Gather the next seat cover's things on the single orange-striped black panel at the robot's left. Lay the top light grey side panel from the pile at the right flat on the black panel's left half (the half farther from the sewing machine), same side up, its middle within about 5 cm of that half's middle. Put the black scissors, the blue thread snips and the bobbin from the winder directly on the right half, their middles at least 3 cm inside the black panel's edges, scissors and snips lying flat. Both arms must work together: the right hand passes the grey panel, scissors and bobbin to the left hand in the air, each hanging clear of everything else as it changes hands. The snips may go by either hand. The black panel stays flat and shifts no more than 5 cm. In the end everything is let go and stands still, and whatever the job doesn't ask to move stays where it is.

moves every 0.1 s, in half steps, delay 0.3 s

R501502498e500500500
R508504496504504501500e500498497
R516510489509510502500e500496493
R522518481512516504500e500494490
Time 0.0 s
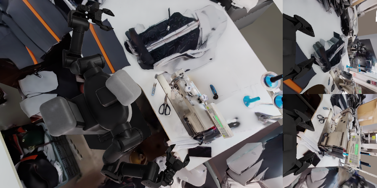C579 R568857231550559563579498439093e456837207 L457855448582557498496502400093e391838367

R527526475515520507500e500492487
R530530467518524509500e502490484
R532538459522528511500e502488481
R532548449522534514500e500486480
R526558439521538519500e501486478
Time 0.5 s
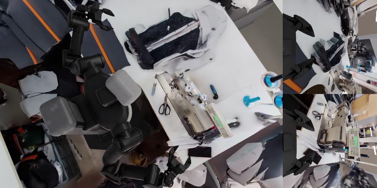C579 R575861227558553562569509428093e457836205 L457855448582557498496502400093e391838367

R521566433520540520500e501484478
R513574427519542525500e503484477
R502582421520544530500e504482475
R491584420519544532500e504482475
R478588417516544532500e503482477
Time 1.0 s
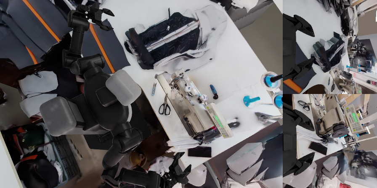C579 R582874212570552550538532413093e457833200 L457855448582557498496502400093e391838367

R466590419513544535500e501482478
R454588425514540538500e504482478
R448580433512536537500e506482479
R443572436510536536500e505484481
R438564445510532533500e503484482
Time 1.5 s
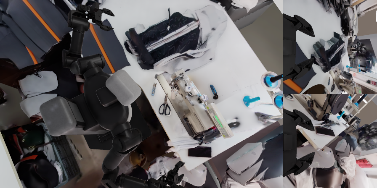C579 R577896192568566531490550414093e458829194 L457855448582557498496502400093e391838367

R438554455510526533500e505486484
R441546462508522529500e507486485
R451532468506520522500e504488488
R455526473505516519500e502490491
R467520485503510515500e503494492
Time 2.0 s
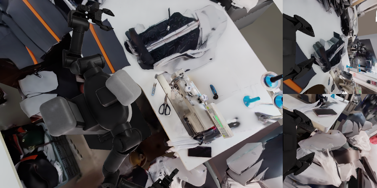C579 R563910179554582521454549426093e459825190 L457855448582557498496502400093e391838367

R480510490503506510500e504496495
R492504497e502498497
hold
hold
hold
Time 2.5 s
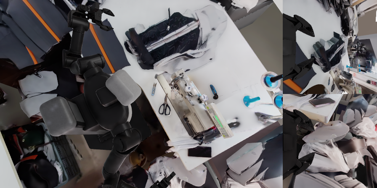C579 R556914175546587519443546432093e460824189 L457855448582557498496502400093e391838367

hold
R506510502500500500483
R512520504500498500483
R517524508500498500468
R518524509500500500476
R518524509500500500470
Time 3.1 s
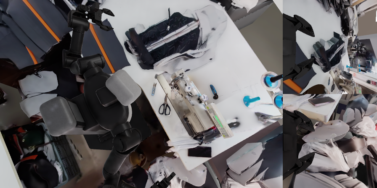C579 R557916175546587519443545432083e461824189 L457855448582557498496502400093e391838367

R518524509500500500480
R518524509501498498481
R517526511501498498489
R517526508500500500493
R516526509
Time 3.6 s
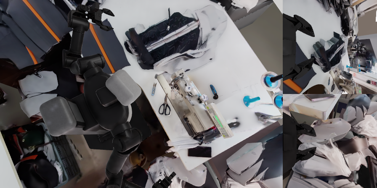C579 R561922177546587519443545431044e466827189 L457855448582557498496502400093e391838367

R511514506500500500462
R505506504500500500463
R502500501500500500472
R499502502500500500489
R499502502500500500489
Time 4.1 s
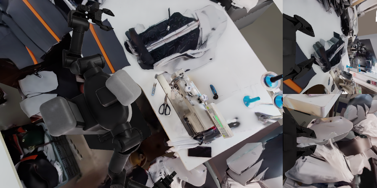C579 R564926178546587519443545432013e469828190 L457855448582557498496502400093e391838367

R500502500500500500489
R496490499
R492480497
R491470496
R490470493
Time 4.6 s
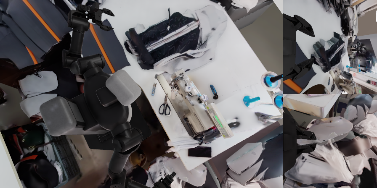C579 R563926178546587519443545431013e469828190 L457855448582557498496502400093e391838367

R490470493
R490470493
R492468494
R492468494
R492468494
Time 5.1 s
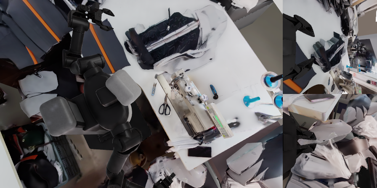C579 R561919177546587519443545431013e466826189 L457855448582557498496502400093e391838367

R492470494
R492470494502502497490
R492468494
R492468494504502498490
R496468495504502498490
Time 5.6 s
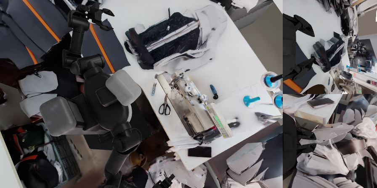C579 R559912176546586519443546432013e462824188 L457855448582557498496502400093e391838367

R495468494504502495490
R494468495504502495490
R492468497505502496490
R495466496505502496490
R496468495506504495490
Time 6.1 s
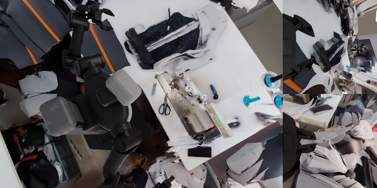C579 R558905175549585522443550434013e459822188 L457855448582557498496502400093e391838367

R495468496506504495490
R494468498506504495490
R495466496506504495490
R495468496506504495490
R495468496506504495490
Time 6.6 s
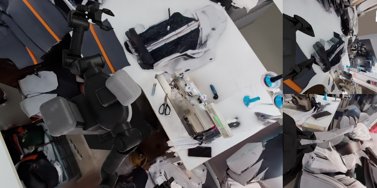C579 R557898175552581525443555439013e456820187 L457855448582557498496502400093e391838367

R495468496506504495490
R495468496506504495490
R495468496506504495490
R495468496506502495490
R495466496506502495490
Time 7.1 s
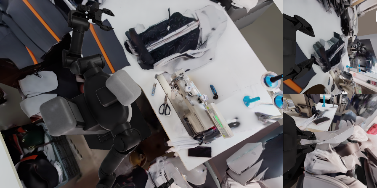C579 R556890175556578528444561444013e454818187 L457855448582557498496502400093e391838367

R495466496508504496490
R495466496508504496490
R494468495506504495490
R494468495506504495490
R494468498506504495490e484478495
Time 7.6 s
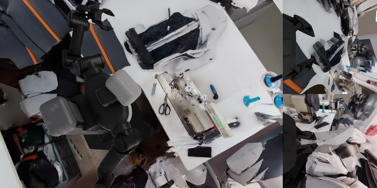C579 R555883175560574531445566449013e451816187 L457855448582557498496502400093e391838367

R495468496506504495490e484476495
R494470498506504495490
R494470498506504495490
R496466499506504495490
R496478499
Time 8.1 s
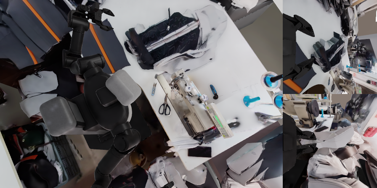C579 R554876174564569533446571455012e448812186 L457855448582557498496502400093e391838367

R498490499
R500496500
R500496500
R500494500
R500494500
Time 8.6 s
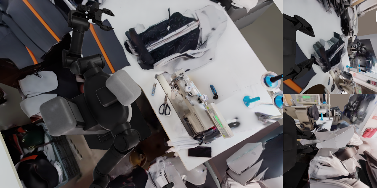C579 R553872174566567534446573458012e447811187 L457855448582557498496502400093e391838367

hold
hold
R503494502500498500490e501496496
R510480513497496498490e498486493
R518462529494490495490e490472490
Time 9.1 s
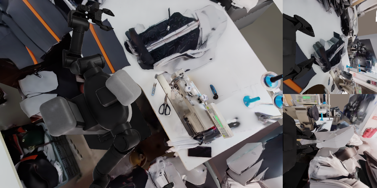C579 R553871174566567534447574458012e446810186 L457855448582557498496502400093e391838367

R524448551492486494490e485458486
R527440576492482494490e484444485
R523436605494478495490e482434484
R512438633496474495490e484426485
R496446653501472498490e485422486
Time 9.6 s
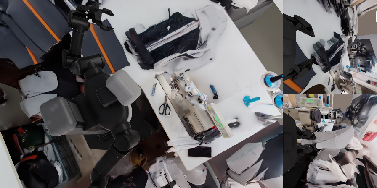C579 R558861182566566536453574451012e444802184 L457855448582557498496502400093e391838367

R480454671506472502490e491418488
R464460676509474504490e494418491
R448468674511476508490e498420493
R438474664513480513490e504426495
R436478647515484514490e505436496
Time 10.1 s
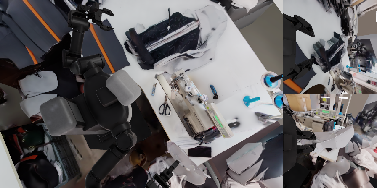C579 R558846220559563550466576444012e441785181 L457855448582557498496502400093e391838367

R439482619513486513490e507446498
R449486590510490510490e508460499
R469492554507494508490e506476499
R485496523e503490500
R496500505
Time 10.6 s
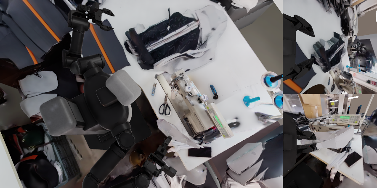C579 R544840252546562564466578448012e442771180 L457855448582557498496502400093e391838367

hold
hold
hold
hold
L507500498e500500500
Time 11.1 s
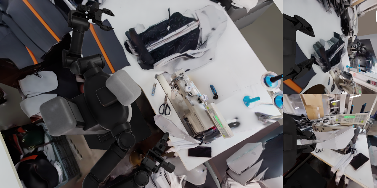C579 R542840255544562565465579449012e442768180 L457855448582557498496502400093e391838367

L527502491498504496500e503502502
L560504478496510492500e508504503
L588504464494514488500e512506504
L613504448491516483500e515506507
L633504428487520480500e518508506
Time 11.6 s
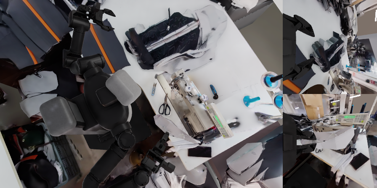C579 R542840255544562565465579449012e442768180 L462855446584554495494501400093e392839367

L646504408483524479500e521510509
L653502385480526480500e524510508
L656500362475526481500e524510505
L650498340469528481500e525510504
L638496319464528485500e526512502
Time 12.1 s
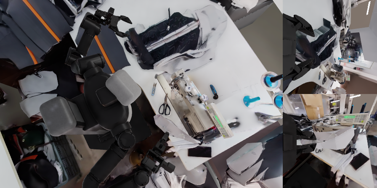C579 R542840255544562565465579449012e442768180 L495855428590537476477492403093e396841369

L623494302461528488500e524512501
L603490286460530492500e524510501
L581490278458532498500e524510501
L558488272458532503500e523510500
L534486274458532508500e521508499
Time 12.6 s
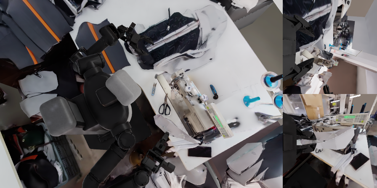C579 R542840255544562565465579449012e442768180 L528853384585513449455467417093e402843369

L510484279460532512500e518508496
L491482292466532515500e515506497
L474482304469532517500e514506495
L461482324471530518500e511504496
L452482345475526516500e508504496
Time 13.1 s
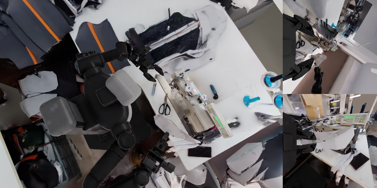C579 R542840255544562565465579449012e442768180 L536849330569496428441438448093e407845369

L451486370481524515500e506502499
L454486395485520513500e506502499
L463490426490516510500e504502498
L476494456495510506500e501500498
L491496483e502500501
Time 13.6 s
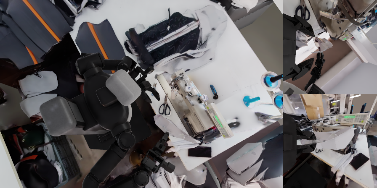C579 R542840255544562565465579449012e442768180 L526845295554489416443422474093e409846368

L496496495
hold
hold
hold
R501500498495510494490 L504500488500500500493
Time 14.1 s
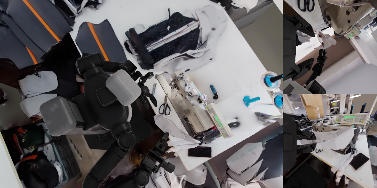C579 R542840255544562565465579449012e441768181 L523844290550489414445420478093e410847368

R503500500491516488490 L509498479500500500493
R498498503496512492490 L508498483498500499494
L508500486500500500490
L509502484500500500492
L509498482500500500494
L508498483500500500491
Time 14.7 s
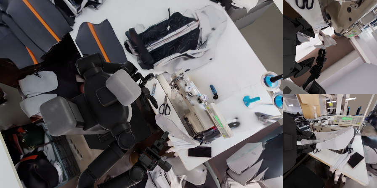C579 R542840255552561560465579449012e436769185 L524844286550489414445420478085e411848366

L507498485500500500493
L507500485500500500494
L507502488
L506500489500500500492
L506500489500500500493
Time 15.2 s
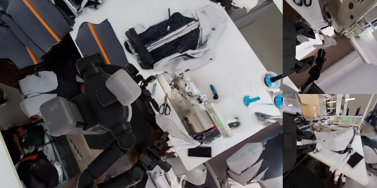C579 R542840255552561560465579449012e435769185 L526843283550488414444420478074e413849364

L506500489500500500494
L504502491
L503502492
L503502492
L505500494
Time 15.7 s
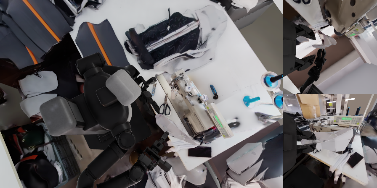C579 R542840255552561559465579449012e435769185 L527843280550488414444420478067e415850362

L505500494500500500493
L505500494500500500493
L505502494500500500494
L503502492
L503500492e507500508
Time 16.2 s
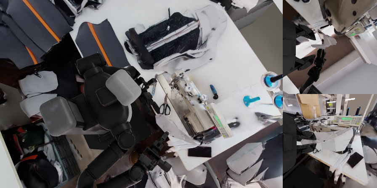C579 R542840255552561559465579449012e435769185 L528843279550488414444420478062e416850361

L503500492e507500508
L503502492
L502502494
L502500497500500500460
L501502498500500500460
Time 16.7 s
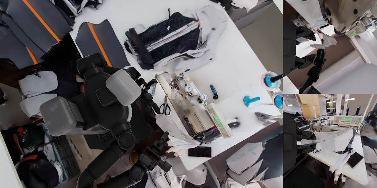C579 R542840255552561559465579449012e435769185 L528843277550488414444420479060e417850362

L503502500500500500460
L503500500500500500465
L500498500500500500477
L500500500500500500488
L500500500500500500490
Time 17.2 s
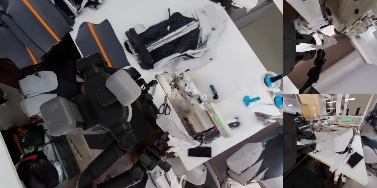C579 R542840255552561559465579449012e435769185 L529843277550488414444420478012e417850361

L500500500500500500490
L500500500500500500490
hold
hold
hold
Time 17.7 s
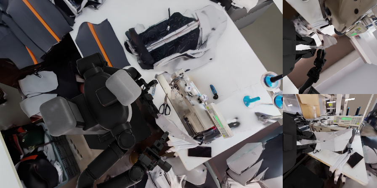C579 R542840255552561559465579449012e435769185 L529843276550488414444420478010e417850361

hold
R500500500500500500533
R500500500500500500534
R500500500500500500529
R500500497500500500512
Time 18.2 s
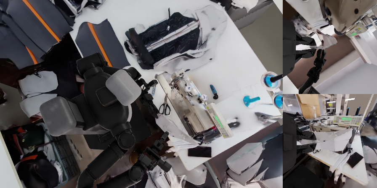C579 R542840255552561559465579449015e435769185 L529843276550488414444420478010e417850361

hold
R501498496
R500492490
R498488483
R497488478
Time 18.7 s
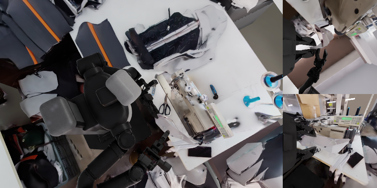C579 R542840255552561560466579449044e435769186 L529843276550488414444420478009e417850361

R497486478
R497486478
R497486478
R499492484
R500498493e503486500
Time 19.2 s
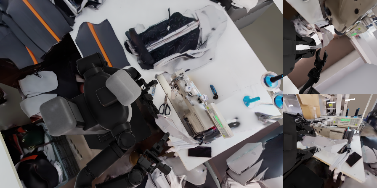C579 R541836251552561560466579449044e433766187 L529843276550488414444420478009e417850361

Re504488498
hold
hold
hold
L498502506e496500502
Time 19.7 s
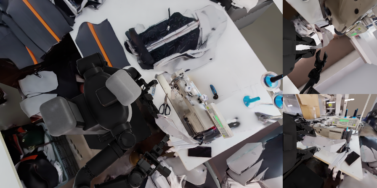C579 R541835249552561559465579450044e433764189 L529843276550488414444420478009e417850361

L493508522499500502491e486496505
L482516547498500503491e475492513
L473524572495500506491e461486521
L461528591494500508491e452480526
L449528610496500509491e444474530
L437526623494502511491e439468534
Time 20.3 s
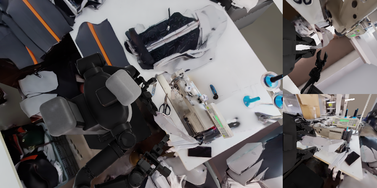C579 R541835249552561559465579449044e433763188 L525846284550487414446418481009e412848364

L426514633493502510491e435460539
L416502637493502510491e433452542
L406490637493504510491e432444543
L402472634494506508491e438440545
L403454627494506508491e443434545
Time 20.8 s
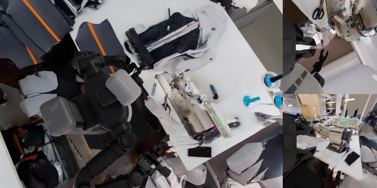C579 R541835249552561559465579449044e433763188 L507849313548484414452413489009e398840372

L406438617494508505491e449432544
L410426602494510505491e457430543
L420420588494510505491e467432540
L430416575493510502491e474436538
L440418562493512502491e482442534
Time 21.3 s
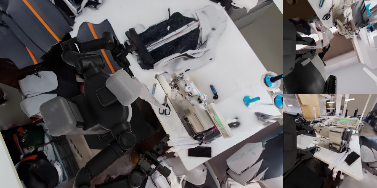C579 R541835249552561559465579449044e433763188 L483836343542479411456410501009e385825383

L452424549493510502491e488450529
L464436538494508501491e492458524
L473452525496506502491e495468516
L485470513e499482512
L494488505e501492506
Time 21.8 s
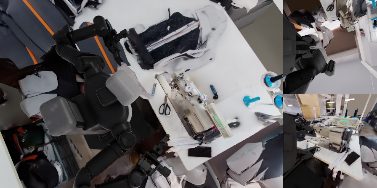C579 R541835249552561559465579449044e433763188 L468816357534473410458410511009e380812390

L499496502
hold
hold
hold
hold
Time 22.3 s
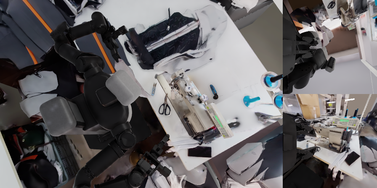C579 R541835249552561559465579449044e433763188 L467813359533473409459409512009e378808391

L501498506494498501491e500498500
L499498517485490503491e487496490
L498504539472476511491e472492474
L493512565461460518491e457486457
L484526593455444523491e445474443
L465542619454432528491e440460434
L435562644455422533491e437444427
L399576662460412540491e440428424
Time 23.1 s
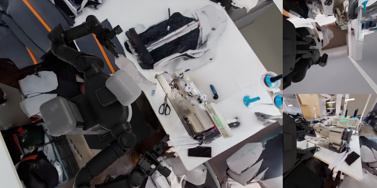C579 R541835249552561559465579449044e433763188 L466813372557456431462411526009e371804384

L354582668468406546491e445412423
L311576662477406550491e455400428
L277556647488412552491e469396436
L260528624496420552491e482396444
L264498599502428550491e491402453
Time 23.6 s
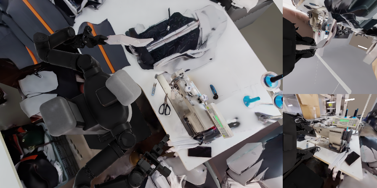C579 R541835249552561559465579449044e433763188 L438829413595470507469409529009e359787367

L290476571506442545491e499414462
L338466547506458535491e504436475
L402472526504476521491e504462485
L461488508501492508491e501484496
L492498501
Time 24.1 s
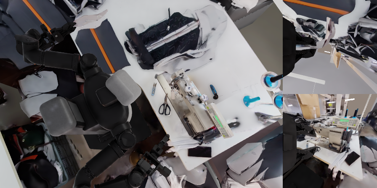C579 R541835249552561559465579449044e433763188 L385829437580503560493401515009e356767356

hold
hold
hold
R504502495e501502498
R512504484500502500500e502516494
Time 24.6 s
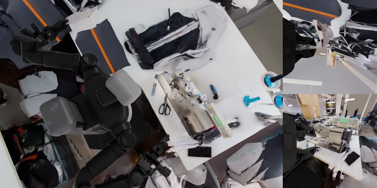C579 R541835249552561559465579449044e433764188 L380827438578506563495401514009e356764355

R524510468501506498500e502536491
R538514456504510498500e504558488
R547522445507512498500e509578484
R557530438510512497500e518592483
R564540433510514497500e527604485
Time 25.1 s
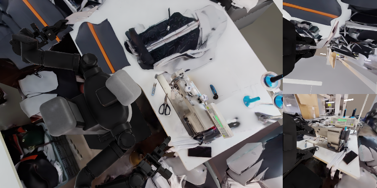C579 R545837244555561558464579450044e434771187 L380827438578506563496401514009e356764355

R570550435510514500500e537614488
R573558440512512501500e549620492
R579564449513510503500e564620496
R583570460514510505500e576618503
R587574476514506508500e588612510
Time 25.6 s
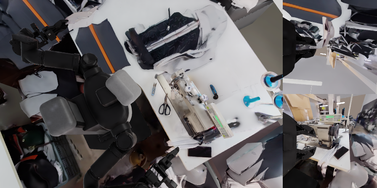C579 R560848227561557556460582460044e442794184 L380827438578506563496401514009e356764355

R588572490514504508500e599604515
R590568501512500507500e607592521
R590562511511498508500e613578523
R591552519510496510500e616562526
R586542526507494510500e615548527
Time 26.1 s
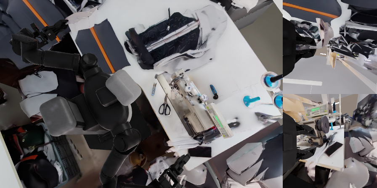C579 R580867221559556558452583470044e463819185 L380827438578506563496401514009e356764355

R581532526506494509500e608534530
R575522527504494508500e601522529
R566514525504494508500e593510526
R557506524502494507500e583502523
R548502519502494504500e568498519
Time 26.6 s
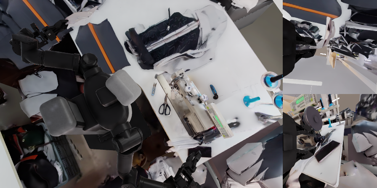C579 R600878225551558563446579472044e489830191 L380827438578506563496401514009e356764355

R538500516500496503500e555496517
R526498512500498503500e539496512
R514498508e524496508
R506500505e513498503
R500502503
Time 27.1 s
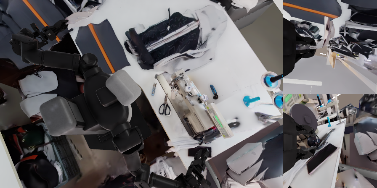C579 R611879228547559566443577471044e505831195 L380827438578506563496401514009e356764355

R499502504
hold
hold
hold
hold
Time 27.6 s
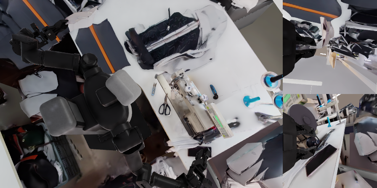C579 R611879229546559566443577471044e507831196 L380827438578506563496401514009e356764355

hold
R502506507 L502510497492500494491
R506510515 L503522492485500486491
R508512519 L504530491482498484491
R510512520 L504532491479498484491
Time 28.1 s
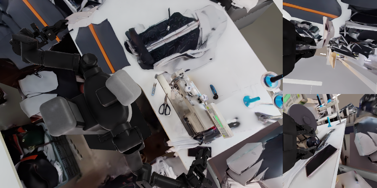C579 R612879229546560566443577470044e507831197 L380827438578506563494401516009e356765356

R510512520 L503532490479500484491
R510512520 L503532490479500484491
R510512520 L504534491479500484491
R510512520 L504532491479498484491
R510512520 L506534489481500485491
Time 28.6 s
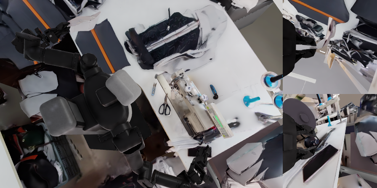C579 R614882234546560566443577470044e509832199 L382834435578505562480407532009e356770362

R506510515 L507532485488502493491
R504506511 L509530484496504502491
R505504506 L509528482498506506491e502502507
R505504506 L510528480499506504491e502502507
R505506506 L510530480499506504491
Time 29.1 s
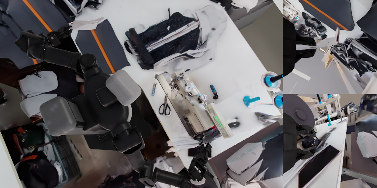C579 R615885238546560566443577470044e510833201 L383841433579506561473414543009e357776366

R504506508 L510528480499506504491
R504506508 L510526480498506503491
R504502505 L507520485
R502500501502500501492 L507520485499502504491
R500500500502500501492 L509524482501504506491
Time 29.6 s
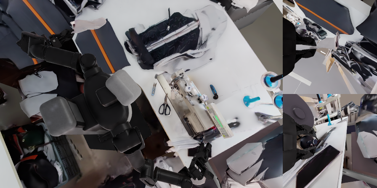C579 R616886239546560566443577470044e511833202 L385847429582509557479413544009e357777366

R500500500500500500484 L509526479501504506491
R502498501500500500484 L510526480501506506491
R500498500500500500484 L511526478499506504491
R500500500500500500484 L511526478500504503491
R500500500500500500485 L510526477502504504491
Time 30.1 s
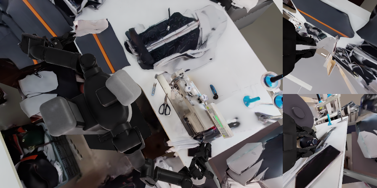C579 R617886240546560566443577470029e511833202 L387852425583512554485411544009e357778365

R500500500500500500485 L507520485
R500500500500500500492 L508520486499504504491
R500500500500500500492 L509526482501506506491
R500500500500500500492 L509528479502506507491
L510528480502504507491
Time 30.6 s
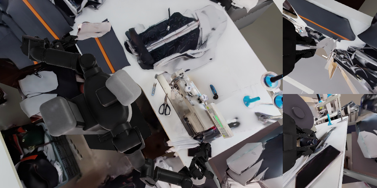C579 R616886240545560566443577470025e511833202 L389857422585514551489410543009e356780363

L511526478502504507491
L511526478502506507491
L510528477502506507491
L508520483
R505500494 L507522485502504504491
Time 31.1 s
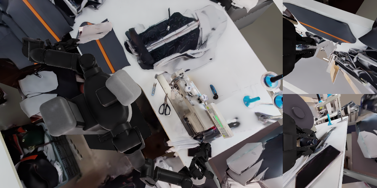C579 R616886240545560566443577470025e512833202 L391863417586518548497409540009e356781361

R508500486 L507528485504504508491
R510500480 L508532486504504508491
R511500478 L508532483504506508491
R510500480 L509532484504506508491
R511500483 L507532485504504508491
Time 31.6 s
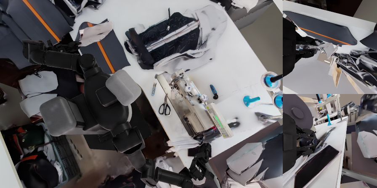C579 R618886237546559566443577470025e514831201 L392869415586522546504407537009e356782359

R508500486 L505526486502504507491
R494494488 L506526489502504507491
R481488488497502498490 L503528492504504508491
R475486486495502496490 L503528492504504508491
R473490487497502498490 L503528492504504508491
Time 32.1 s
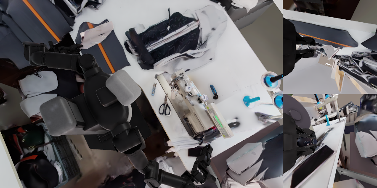C579 R619886233546560566443577470025e516829200 L393875413587526543512406533009e355785358

R477488485497502498490 L502528494504504508491
R477488487497502498490 L502528494504504508491
R477490487497502498490 L502526494504504508491
R484494491 L502518494
R484496491497502500490 L501516496502502504491
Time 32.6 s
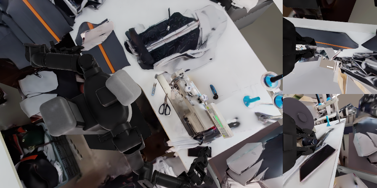C579 R614882230548560563445577469025e508831198 L394881412586530541519406527009e356787357

R486492492498502499490 L500518497502502504491
R483492492497502498490 L498518499501502506491
R484494491 L498518499501502506491
R486494492 L501516498504502505491
R489496492498502499490 L501514498
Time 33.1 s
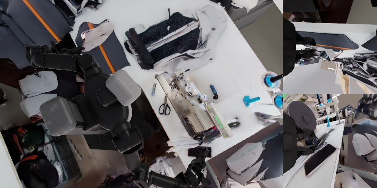C579 R611880229550561562446578468025e502833197 L394885412586532540524406525009e356789357

R489496492 L500512497500502503491
R488498493 L498512496499502504491
R490498493 L498512499
R492498494498502499490 L501510498500500503491
R492498494 L501508498502500504491
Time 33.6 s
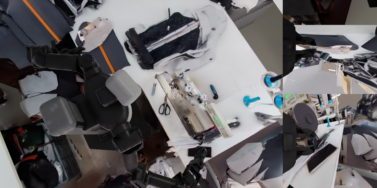C579 R608878227551561561446578467025e498834197 L393887412585535540528407522009e356790357

R492500494 L501508498
R492500494 L501506498502502501491
R492498494 L500508500
R492498494497502500490 L500508500500500503491
R492498494 L501508498
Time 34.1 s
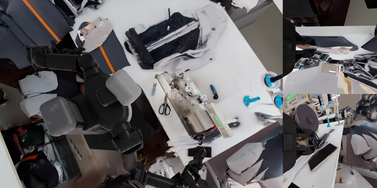C579 R607877226552561560447578467025e496834196 L393889413584536540530407521009e356790356

R491498496 L501506498502500501491
R492498494 L498508499503502502491
R492498494498502499490 L500508497
R494500495 L500506497
R496502495 L501504498
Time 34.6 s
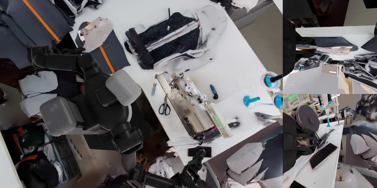C579 R605876226553561559447578467025e494835196 L393890413584537539532407519009e356791356

R498502496 L500504497
R498502496 L501504496
R498502496 L502504497
R498502496
hold
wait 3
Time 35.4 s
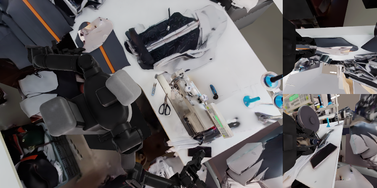C579 R604876225553561558447578467025e492835197 L393891413584537539532407519009e356791356

hold
hold
hold
hold
hold
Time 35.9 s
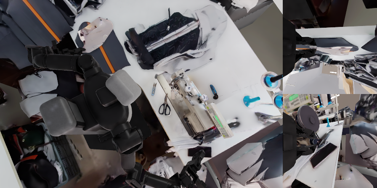C579 R604876225553561558447578467025e492835197 L393891413584537539532407519009e356791356

hold
R497498498 L498500499499500502517
R492494497 L498500499499500502517
R491492496498500499490 L497498500500500500515
R491492496 L499498502500500500507
R491492496500502497490
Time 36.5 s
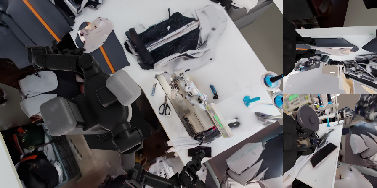C579 R603876224553562558446578467025e492835197 L394891412584538539533408520019e356791356

R491492496 L500500497
R492494494 L498498486502500501500
R492492494498502499490 L497498475
R494494498 L497498478
R494494498 L497498478502500501500
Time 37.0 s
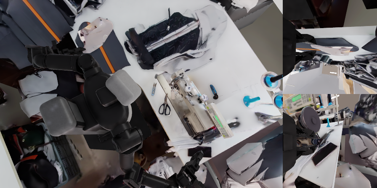C579 R601874223555561557447578466025e489836197 L393891412584538539533407519025e356791356

R494494495 L496500472
R495494496 L495500476
R495494496498500499490 L498498476504504501500
R492494497 L499496472509506502500
R494494498 L498498476
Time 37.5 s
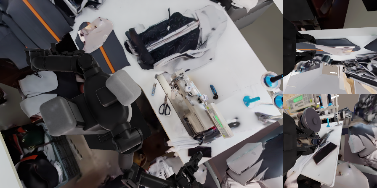C579 R599873222555562556447578466025e486836196 L392891406583538540533407518025e355789351

R492494497500502497490 L499494482512510501500
R492492497 L502490481524520505500
R492494494 L504488485528522506500
R492492494 L504486491528522503500
R491492496498502499490 L504486498529522505506
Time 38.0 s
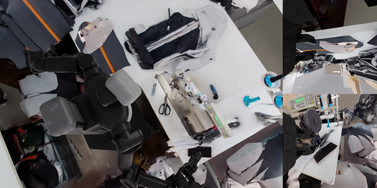C579 R598872221556562555448578465025e484836197 L392889401586535536537407503025e355788348

R490492497 L504488498529522505506
R491492496 L504486498529522505507
R490492493498500499490 L504486498529522505500
R491492496 L504486498529522505500
R491492496500502497490 L502488497529522505500
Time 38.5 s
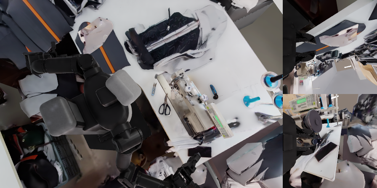C579 R595870220557562554449578465025e481836197 L394885399591531526538412472030e355789347

R491492496 L502488497529522505500
R491492496 L502488497528522506500
R494494498 L503492500518514503500
R494494498498500499490 L503492500516512502506
R494494498 L502492497519514502506
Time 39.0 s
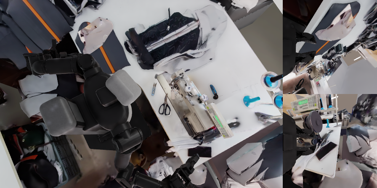C579 R593869219559562552449578465025e479836197 L395882398594530515533425443032e355791346

R495494496 L501492498518514503505
R495496496 L501494498518512503500
R494494498500500497490 L501492498518512503500
R494494498 L501494498516512502500
R496496499 L500494500513512503500
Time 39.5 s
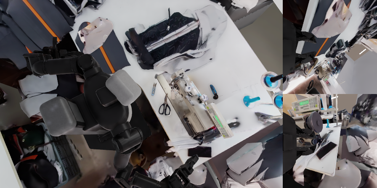C579 R592868218559562552449578464025e477836197 L396880397595531508527435429037e355792346

R496494499 L503494500513512503500
R496494499 L503494500515512504500
R496494499500502500490 L503494500516512502500
R496496499 L501494498514510501500
R496494499 L501494498513510503506
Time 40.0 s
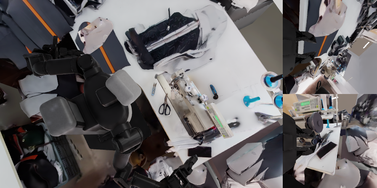C579 R590867217560562551450579464025e475836197 L396879396595532503521446419038e355792346

R497494498500500497490 L501494498515512504506
R495494496 L501492498516514502505
R496496499 L501494498513512503500
L500498500509506502500
hold
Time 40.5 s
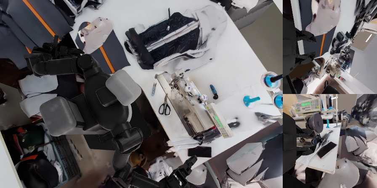C579 R589866216560562550450579463025e474836197 L397877396594534497512457410042e356793346

hold
hold
hold
hold
hold
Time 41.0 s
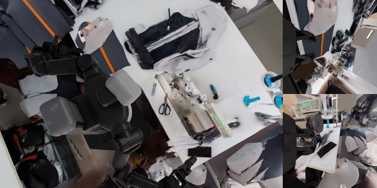C579 R589866216561561551451579463025e473836197 L397876396594535496510461409043e356793346

hold
R500502510e497500500
R498510542498492499490e496500499
R492524590498482499490e494498498
R481532637500474497490e491496498
R462536675502466494490e487496497
R436534705506460492490e484494498
R405526727513456490490e480494497
R371508739520452490490e477492497
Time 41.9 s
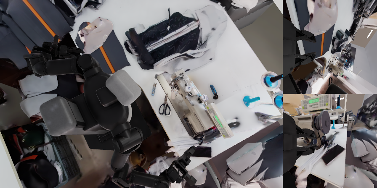C579 R586870241555558560460581457025e471835197 L397877396594535496510461409043e356793346

R339488737527452491490e475490496
R319460721534454488490e472490497
R307434697539458492490e470488497
R312412664540464493490e472488497
R327400627540470493490e475488496
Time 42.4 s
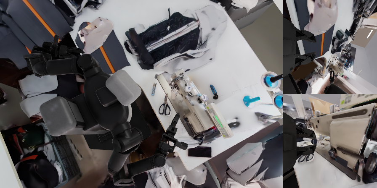C579 R554868298532537587487593465025e466834197 L397876396594535496510461409043e356793346

R352402591537476498490e478488496
R391420560528482499490e484492498
R435450533517490501490e491494498
R473480512507496500490e497496498
R492498504
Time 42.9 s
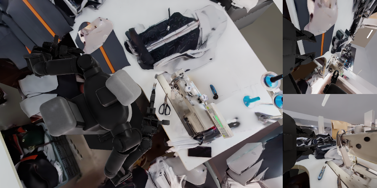C579 R516844327511504599497600496025e460831196 L397876396594535496510461409043e356793346

R497504500
R497504500
hold
R500504500
L516506492498502499500e501502498
L561526466495508494500e505518494
L623546431493516487500e510538487
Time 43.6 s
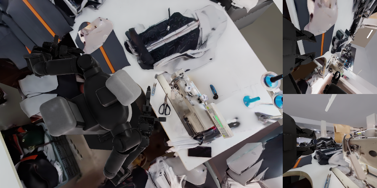C579 R513841329509501600496600499025e459831196 L397876396594535496510461409043e356795345

L686548395493524477500e516556482
L734530369496528469500e523570480
L768496350502532461500e531578479
L778448340510532454500e539582479
L670448403506518469500e524548488
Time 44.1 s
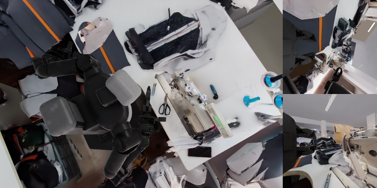C579 R513842329509501600497600499025e459831196 L430886377595524480492458410043e359803343

L657420406508516466500e527546488
L683388388518516461500e537558488
L704332371521518446500e548568486
L653334395518512451500e543556490
L604358423512506461500e535542494
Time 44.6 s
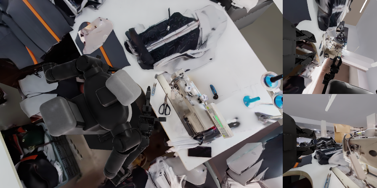C579 R513842329509501600497600499025e459831196 L482871347593498462463476410043e366818339

L555408454507502475500e521524496
L520458480503502490500e508508499
L505490494
hold
hold
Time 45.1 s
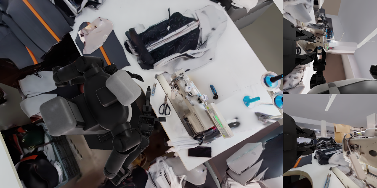C579 R513842329509501600497600499025e459831196 L505843330587477456454497411043e374828337

hold
L509498494
L516496492
L517492491e503506530
L516492492e501504538
L513494487
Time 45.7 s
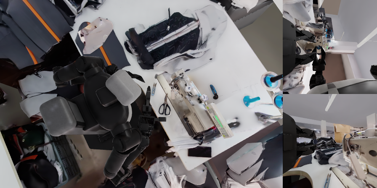C579 R513842329509501600497600499025e459831196 L506843329587478456454497411043e374828338

L513494490
L512494491
L512494494e503504522
L509494494e503504525
L507496490
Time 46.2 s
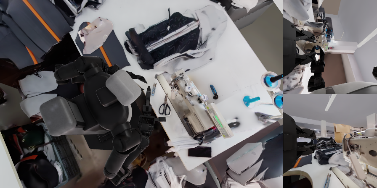C579 R513842329509501600497600499025e459831196 L510842328587478456454498411043e375830342

L509496492
L509496494
L508496496
L508496496e505504514
L509496494e503504515
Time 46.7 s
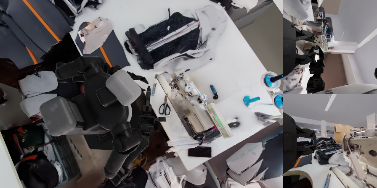C579 R513842329509501600497600499025e459831196 L512841327587478456454497411043e376831345

L509496492
L508496493
L509496494
L509496494
L506496495
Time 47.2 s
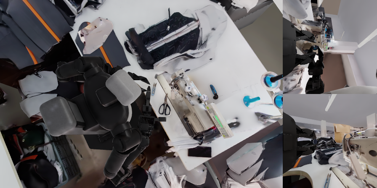C579 R513842329509501600497600499025e459831196 L514840326587478456454497411043e377832346

L502498497498500499492
L501500498498500499492
L500500500500500500484e498498509
L500498500500500500484e497498510
L498498499500500500484
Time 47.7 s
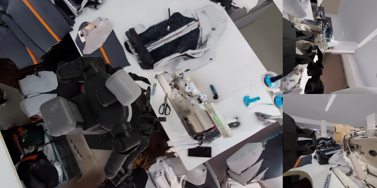C579 R513842329509501600497600499025e459831196 L515840325587477456454498411038e378833346

L500498500500500500484
L502500501500498500485
L500500500500498500485
L500500500500500500492
L500500500500500500492
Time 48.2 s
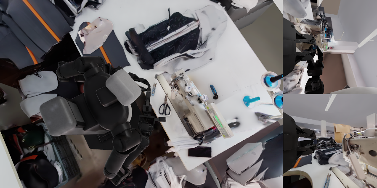C579 R513842329509501600497600499025e459831196 L515840325587477456454498411024e378833347

L500500500500500500492
hold
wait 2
R498500499500500500521
R500500500500500500521
R500500500500500500517
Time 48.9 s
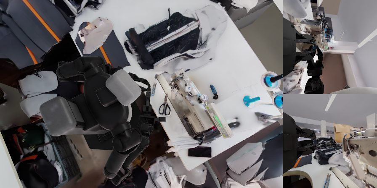C579 R513842329509501600497600499025e459831196 L515840325587477456454498411024e378833347

R500498500500500500507
R503498500
hold
R504498498 L497500500
R507498498 L495502504
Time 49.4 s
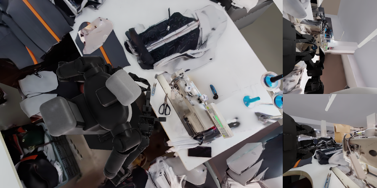C579 R513842329509501600496600499044e459831196 L515840325587477456454498411024e378832347

R508498496 L492502504
R508498496 L492504507
R507500498 L492504507
R507500498 L492504507
R504500498 L495504504
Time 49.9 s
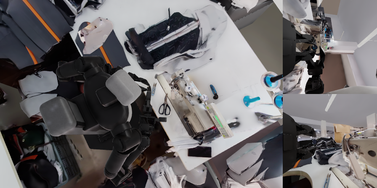C579 R514841328509501600496600499044e460831196 L514840325587477456454498411024e377832347

R505500496 L496504505
R505500496 L494504505
R507498498 L492504507
R507498498 L492506507
R507498498 L495504506
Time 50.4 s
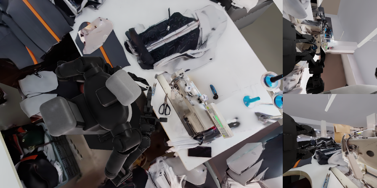C579 R515841328509501600496600499044e461831195 L513840326587477456454498411024e376831348

R504500498 L498504503
hold
hold
hold
L495508504502500501490e497496500
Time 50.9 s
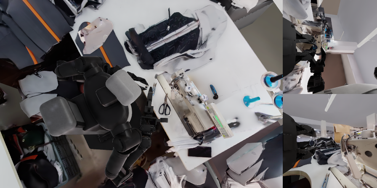C579 R516841327509501600496600499044e462831195 L512841327587477456454498411024e375830348

L483520512510502503490e491490498
L465542523524504508490e481480498
L445562539535506514490e471468498
L422580549544510518490e466460499
L400596562551516526490e463452499
L376610574555518534490e460444500
L350612587557520541490e458436498
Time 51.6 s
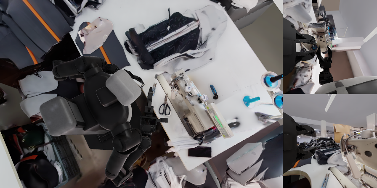C579 R516841327509501600496600499044e462831195 L501852332585495447448514416024e371824347

L327606595554524548490e460430500
L311592605553524553490e464428500
L303570609549524555490e469428501
L303546606543522556490e473430502
L318524600536518552490e479436501
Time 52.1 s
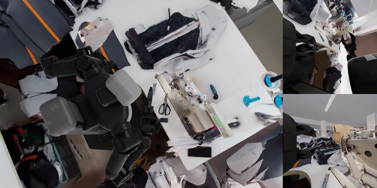C579 R516841327509501600496600499044e462831195 L462880350562551440423524440024e362810348

L343504587529516545490e483446502
L382494569522512534490e489460502
L429492544514506521490e494474501
L470496520506502509490e497488500
L492498504
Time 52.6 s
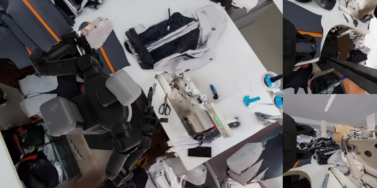C579 R516841327509501600496600499044e462831195 L419886372524585453409503459024e356796348

hold
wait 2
R496504502497498498500e504500498
R488516503491492488500e516500492
R476530505485484473500e537500485
R469548504478478460500e554496478
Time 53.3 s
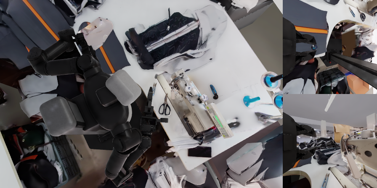C579 R516841327509502600497600498044e464831194 L416885374520587454408500460024e356794348

R470564497472472451500e569494475
R477578485466466442500e582488475
R496590472464464435500e592482475
R520594457462464431500e595474474
R545594444461466430500e595464477
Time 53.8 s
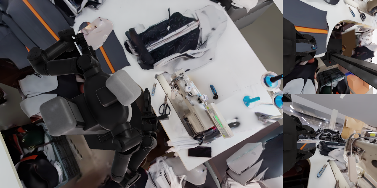C579 R510857326493525597535591479044e477829190 L416885375520587454408500460024e356794348

R571584436459468428500e591458479
R589570432459470431500e585454484
R602550432464474435500e575452487
R604532436468478443500e561452489
R591518446474484455500e549458492
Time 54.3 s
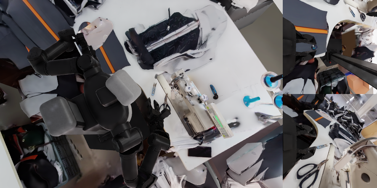C579 R524881311496563577587541471044e498821184 L416885375520587454408500460024e356794348

R572504462481488465500e536466495
R540500478489492479500e520480497
R512500494496496492500e508492499
hold
R496500502
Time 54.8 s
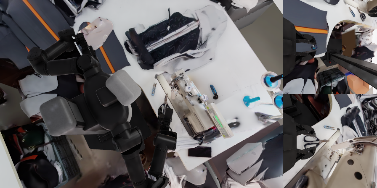C579 R546885298514576563598500478044e510812182 L416885375520587454408500460024e356794348

hold
hold
R496510502 L502510501
R495520504 L502518501
R495528504499498502492 L503522500
R495526504500498503492 L501522498
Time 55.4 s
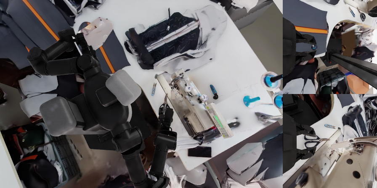C579 R546886298514576563598499479044e511811183 L416886375520587455408500460024e356794348

R498526503502498501491 L501524498
R498526503500500500495 L503524500
R496528502 L504522498
R498526503 L504522498
R499526502 L501524498
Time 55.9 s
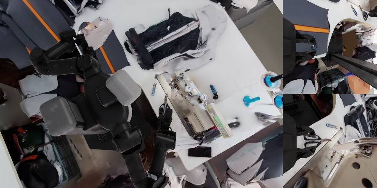C579 R545892299513577563598500480035e510814184 L416891375520587455408500460024e357797349

R496526502 L501524498
R497516500500500500466 L501514498500500500518
R497506500500500500466 L501506498500500500518
R500500503500500500475 L501502498500500500515
R500500503502500501480 L501502498501500498507
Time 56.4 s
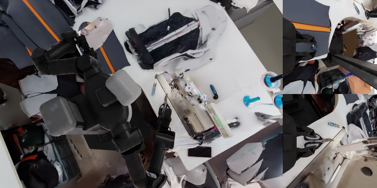C579 R545898298513577563598500480026e509816185 L416896375520587455408500460026e357799350

R500500503502500501480
R499500502500500500480
hold
hold
R500488500 L500494500
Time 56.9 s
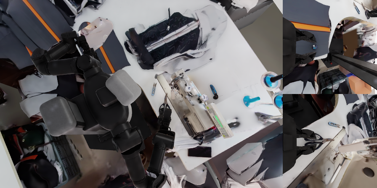C579 R545898299513577563598500480021e509816185 L416896375520587455408500460041e357800350

R500478500 L500486500
R498470499 L500482500
R498472496 L499482502
R492472494 L499482502
R490474493 L499482502
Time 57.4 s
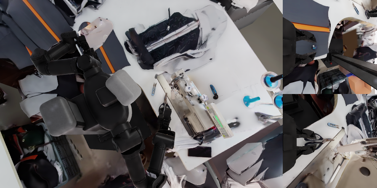C579 R545895299513577563598500480021e509815184 L416894375520587455408501460041e357799350

R487476490 L499480502
R486476489 L499480502
R484476491 L498482503
R486476492 L498482503
R484478491 L499482502
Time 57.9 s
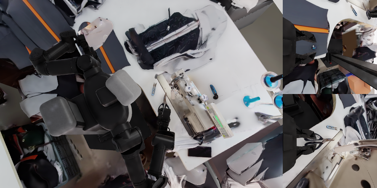C579 R542889297513577563598500480021e510811182 L416890375520587455408501460041e357796349

R484478491 L497482500
R483476492 L497482500
R486476492 L499480502
R491484496 L499488502
R497494498 L499494502
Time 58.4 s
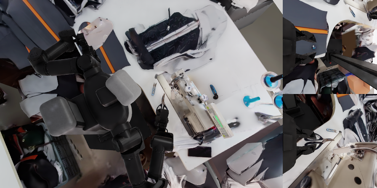C579 R538883295513577563598500480021e509806179 L416886374520587455408501460041e356794348

hold
hold
hold
hold
hold
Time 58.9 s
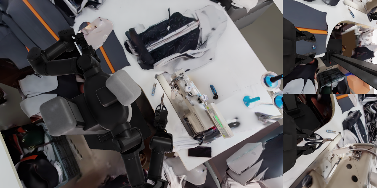C579 R537881295513577563598500480021e509804178 L416884375520587455408501460041e356793348

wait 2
R498500503502498501490e500502500
R494500511502494501490e499510504
R491502518503490502490e498522509
R485502533506486502490e498536516
R479502544508482503490e500548523
R468500556508476506490e506556532
R463496565509470504490e514562544
R456490574509466504490e523566555
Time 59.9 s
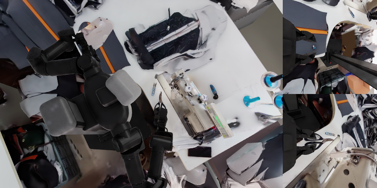C579 R533882300504575566600502491021e509810181 L416884375520587455408501460041e356793348

R449488580506462502490e533566568
R444482583504456501490e545562580
R440476582501452498490e554552591
R443474575499450494490e562540597
R445472566497448490490e565526603
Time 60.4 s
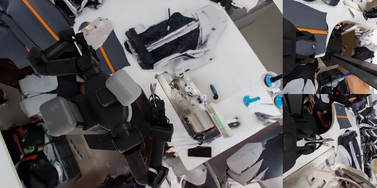C579 R521880317480571567597506523021e515823195 L416884375520587455408501460041e356793348

R448476551493450487490e568512605
R455478539488452483490e570498606
R467480527485454481490e567486604
R478482519484460478490e560476596
R488484509484466478490e553468586
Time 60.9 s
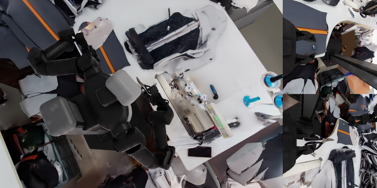C579 R507874330460577549579502562021e529829218 L416884375520587455408501460041e356793348

R494488501484472478490e544466571
R503492500487478480490e535468560
R503494500491484486490e524474544
R504496501493490490490e514484528
R502498501496496495490e506494515
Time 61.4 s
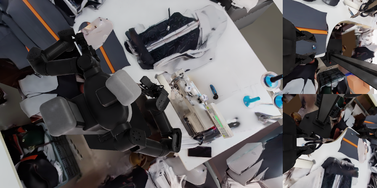C579 R504871332463589527558500581021e541824237 L416884375520587455408501460041e356793348

hold
hold
hold
hold
L520502490496496495500e502504501
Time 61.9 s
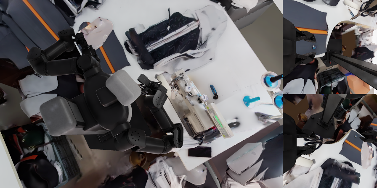C579 R505870332466591522555500584021e544822242 L416884375520587455408501460041e356794347

L571502463488486483500e502512497
L637498429476472469500e506524489
L686486401468462460500e508532483
L708466389460454457500e510538477
L705446390455450460500e511538476
L683436398453452466500e514536475
L651434411457460474500e513532477
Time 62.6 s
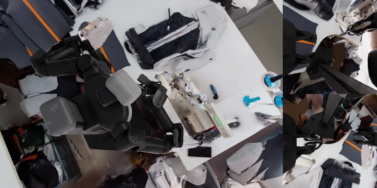C579 R505870332466591522555500584021e544822242 L451881359555567450426512434041e357798345

L609444433464470485500e511526483
L566462457476482492500e507516488
L527482478491494496500e502506494
L506496492
hold
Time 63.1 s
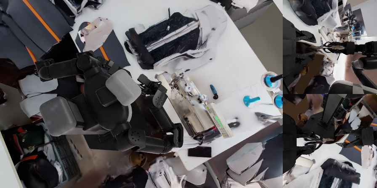C579 R505870332466591522555500584021e544822242 L485867342581539456453498412041e359805340

hold
hold
L506506495
L513510493
L513510493
L512510494e503510522
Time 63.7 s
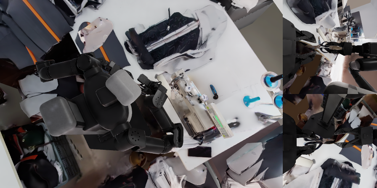C579 R505870332466591522555500584021e544822242 L486867341581538456454498411041e360806340

L512512494e503508525
L509510492
L508508493
L506508495
L508508496
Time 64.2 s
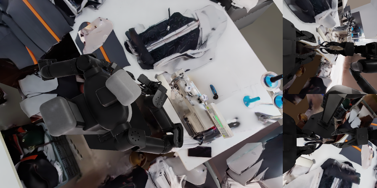C579 R505870332466591522555500584021e544822242 L489869340581538456454498411041e361809343

L508508496
L506508495
L505508496
L505506496
L505506496
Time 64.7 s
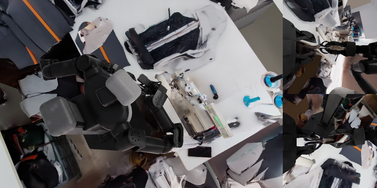C579 R505870332466591522555500584021e544822242 L491871339581538456454498411041e362811343

L505508496
L505510496
L505510496
L505508496
L504508498
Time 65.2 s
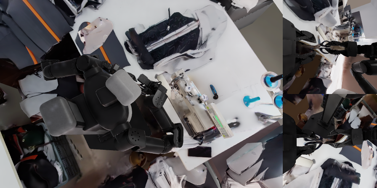C579 R505870332466591522555500584021e544822242 L492873338581538456454498411041e363813344

L503504500500502500460
L501502498500502500460
L501500498500502500467
L500500497500500500476
L500500497500500500476
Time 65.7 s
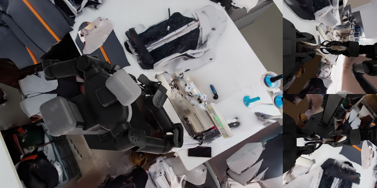C579 R505870332466591522555500584021e544822242 L493874338581538456453498412024e363814344

L500500497500500500476
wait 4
R500500500500500500514
R500498500500500500514
R500498500500500500512
R500498500500500500505 L502498504
L501498506
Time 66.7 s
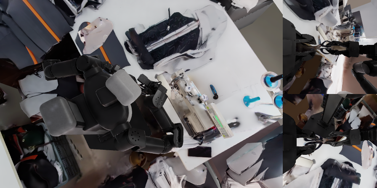C579 R505870332466591522555500584028e544822242 L492875337581538456453498412024e363814344

R498498499 L501500506
R498488499 L502500504
R500480500
R500474500
R498474499
R498476499
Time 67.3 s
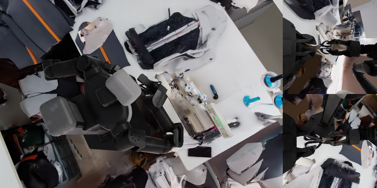C579 R505868332467592523555499583033e544821243 L493874337581539456453498412024e363814344

R500476500
R498484499
R497494500
hold
hold
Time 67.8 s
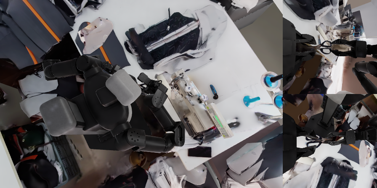C579 R505863332467592523555499583033e546819244 L493874337581539456453498412024e363814344

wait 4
L490508503500504500490e499500504
L466526515499508504490e498496516
L435550533501516508490e495488529
L401566558503522512490e493482542
L374572585506522515490e493478552
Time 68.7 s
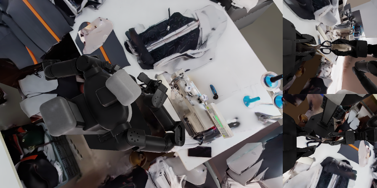C579 R505863332466591523555500584033e546818245 L490876338580538453451497413024e363813346

L355562614509522517490e494472558
L345542633512522517490e495470562
L349520649515522514490e500470563
L356500652519520512490e504472561
L372484644520516510490e504472554
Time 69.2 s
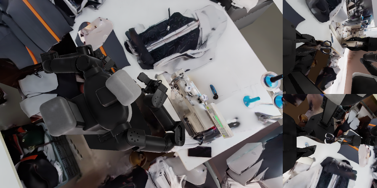C579 R505863332466591523555500584033e546818245 L460888358564548440434495425024e362809357

L393476624518512509490e506476545
L417476595515510507490e506482535
L451484558510506503490e503488522
L479494524e501494508
L492500504
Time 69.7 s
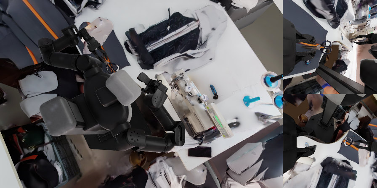C579 R505863332466591523555500584033e546818245 L431884389551560439424500436024e363803369

L496500499
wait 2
R500502500502500501500e498504496
R499506504505504504500e494510488
R500510510508508506500e489518479
R497516513511512508500e480526470
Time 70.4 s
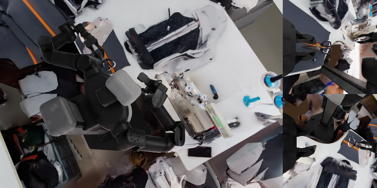C579 R504863332466591522555500584033e545819244 L428883392550562440423501436024e363802371

R497520518514516511500e473534459
R498524516516520515500e466536452
R502526517518524516500e461538442
R507528513518528516500e455536438
R510530510518532516500e450534434
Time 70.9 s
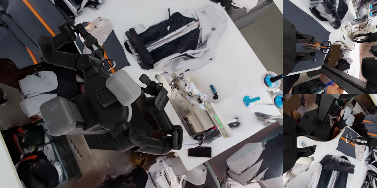C579 R504867336462585536564496577033e540825237 L428884392550562440423501436024e363802371

R516532505516536515500e446528429
R522532497515538514500e443522429
R528532489513540513500e443516426
R535534481512542511500e442508428
R538534474508542509500e447502432
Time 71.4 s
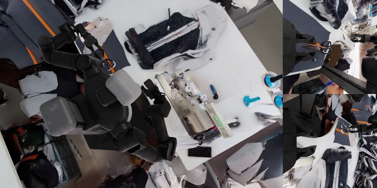C579 R507874340466573559584494554033e529832221 L428884392550562440423501436024e363802371

R538534466504542508500e450496437
R539532462502538507500e454492445
R538530461502534504500e460488450
R536528460499532502500e467486457
R528524463498526503500e473488467
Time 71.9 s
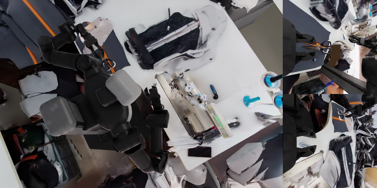C579 R517881334485566573598498521033e517833206 L428884392550562440423501436024e363802371

R521514473499518502500e481490475
R515508481500510500500e489492484
R507504490e496496492
R504500495
hold
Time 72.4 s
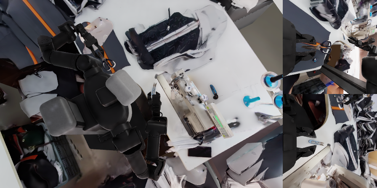C579 R523886327499567575600500502033e511830198 L428884392550562440423501436024e363802371

hold
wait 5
R500510507 L502510501500500500504
R500518513 L502518501
R499524517500502500500 L503524500
R499522517 L503524500
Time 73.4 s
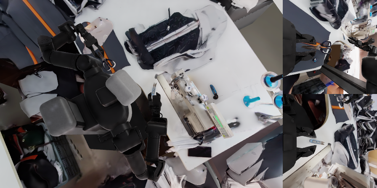C579 R524887327499567575600500501033e510830198 L428884393550562440423501436024e363803371

R498524516500502500505 L503526500500502500500
R499524517500500500505 L503526500e512510517
R498524516500500500505 L504524498e512510517
R499524514 L500524497
R497526513 L501526498
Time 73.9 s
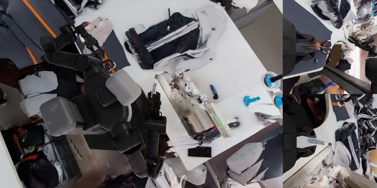C579 R524893330501567575600500500036e509833201 L428890393550562440423501436024e365806373

R499526512 L503526500
R497516508499500502494 L503514500500502500520
R498506503499500502494 L501506498499502502520
R499500504500498500488 L501502498499502502516
R498500503500498500488 L501502498500500500506
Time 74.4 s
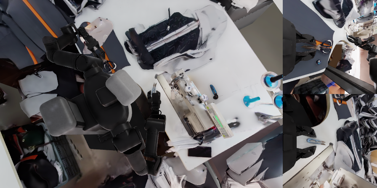C579 R524898333501567574600500499038e508836204 L428895393550562440423501437027e367809374

R499500502500500500488
R499500502500500500488
R499500502500500500488
R499500502500500500489
R500500500500500500494
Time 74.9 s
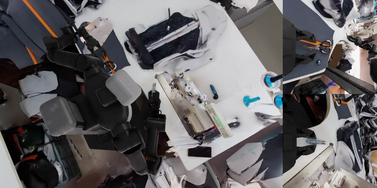C579 R524898333500567574600500499021e509836204 L428895393550562439422500437042e368809375

R500500500500500500494
R498490496500500500494 L500492500
R496480495500500500504 L500484500
R499474492 L499480502
R498474489 L499480502
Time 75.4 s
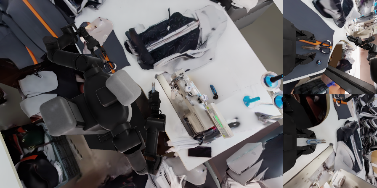C579 R523898333500567574600500500021e508836204 L428895392549562439422500437042e367808375

R497476488 L498480503
R494476488 L495480506
R493476487 L494480508
R493476487 L494480508
R493478487 L496482509
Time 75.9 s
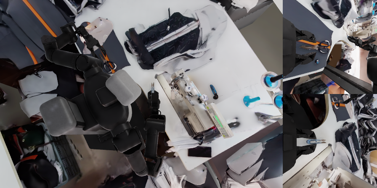C579 R522892331500567574600500500021e509834202 L428890393550562439422500437042e366805374

R494478485 L494482511
R492478484 L494482511
R492478484 L493482510
R491480486 L493482510e497478513
R493480487 L493482510e499476514
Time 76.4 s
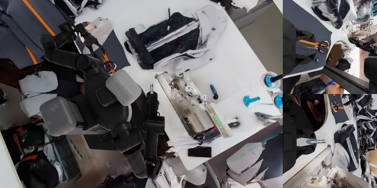C579 R520886328500567574600500500021e508832199 L427886395550562439422500437042e365803375

R492478484 L493482510
R492478484 L493482510
R496486489 L495488506
R500496497 L498496503
hold
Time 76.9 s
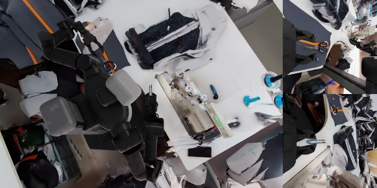C579 R517881325500567574600500500021e508830196 L425882396550562439422500437042e364799376

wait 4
R498498506502498501500e503502502
R487494527505494504500e508510516
R469488557511488506500e515524537
R449480587517482508500e522534557
R433474605518476509500e535538577
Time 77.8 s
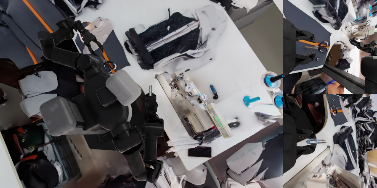C579 R516880326499566575600501501021e509831198 L425881397550562439422500437042e364798376

R413466617518466509500e546536595
R396462620519458505500e555528610
R383464614517452501500e562516620
R373474594512448494500e564502627
R371484573510446487500e564486627
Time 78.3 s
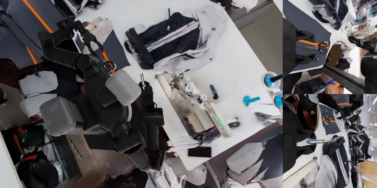C579 R498873352475553581597506525021e517837216 L425881397550562439422500437042e364798376

R378502548505446484500e561472622
R398520525499448479500e555462612
R420532509498454476500e545456600
R444536500497462478500e535458580
R466538492495472481500e525464559
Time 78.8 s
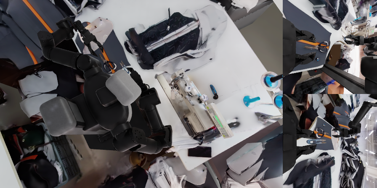C579 R467872367446553565575496566021e530835244 L425881397550562439422500437042e364798376

R484522495497482488500e515476537
R492510497499492494500e506490515
hold
hold
hold
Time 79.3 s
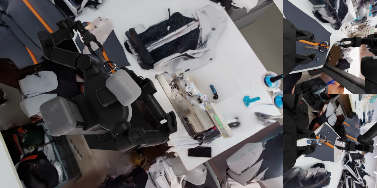C579 R459878367441562552559489580021e536828259 L425881397550562439422500437042e364798376

hold
R498504509500504500500
R498512519497510500500
R497518523495514504500
R497516523495514504500
R499518522495514504500
R497516523495514504500
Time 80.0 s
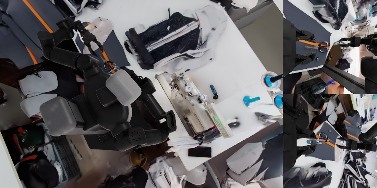C579 R459880370444562554563490577021e535829260 L425881397550562439422500437042e364798376

R497516523495514504500
R496514525495512504500
R497516523495512504500
R499518524494514501500
R499518522494514501500
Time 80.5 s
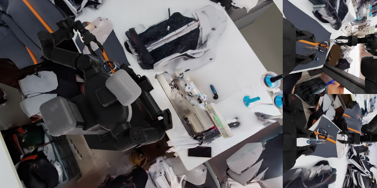C579 R459885376450564558572494569021e529833264 L425881397550562439422500437042e364798376

R496514522495514504500
R499518522495514504500
R497520520495512504500
R497522518496508502500
R498524516498508503500
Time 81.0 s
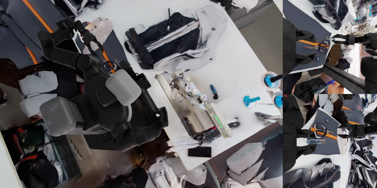C579 R460889382456566561580497560021e523836267 L425881397550562439422500437042e364798376

R499522514499506502500
R500522510
R500516507
R499516502
R496508499499500502518
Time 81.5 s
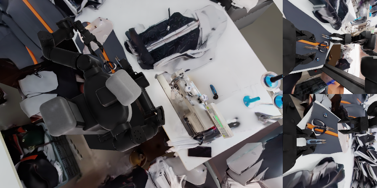C579 R460894386459567562583499555021e519838270 L425881397550562439422500437042e364798376

R496502499499500502518
R496500499499500502515e506494505
R497500498499500502506e508494503
hold
R498498499
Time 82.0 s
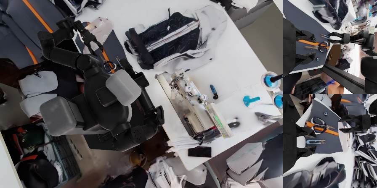C579 R459896386459567562583500555037e518838270 L425881397550562439422500437042e364798376

R500490497
R502480494
R505474494
R509474492
R510474490
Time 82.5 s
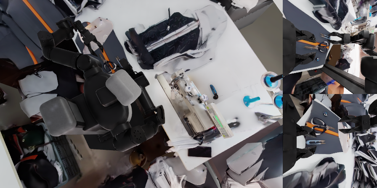C579 R459894386458567562583500556038e519837270 L425881397550562439422500437042e364798376

R511476488
R513478487
R513478487
R511478486
R513478487
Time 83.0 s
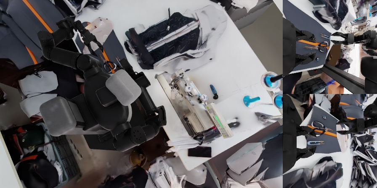C579 R461888383459567562583500556038e522837269 L425881397550562439422500437042e364798376

R511478486e522488494
R511478488e522486494
R510488493
R505496496
R504500498
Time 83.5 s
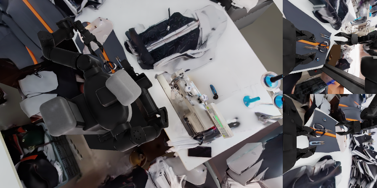C579 R462883380459567562583500556038e524836267 L425881397550562439422500437042e364798376

hold
hold
hold
hold
hold
hold
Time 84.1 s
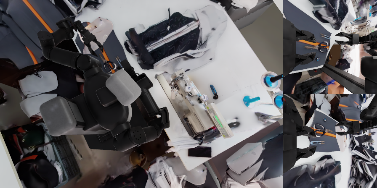C579 R463882379459567562583500555038e526835266 L425881397550562439422500437042e364798376

hold
hold
hold
hold
hold
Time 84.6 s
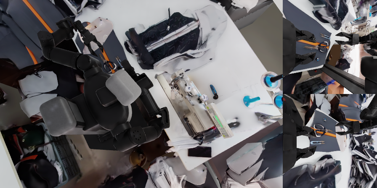C579 R463882379459567562583500555038e526835266 L425881397550562439422500437042e364798376

hold
hold
hold
hold
hold
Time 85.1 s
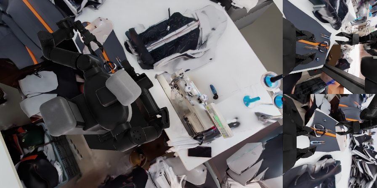C579 R463882379459567562583500555038e526835266 L425881397550562439422500437042e364798376

done
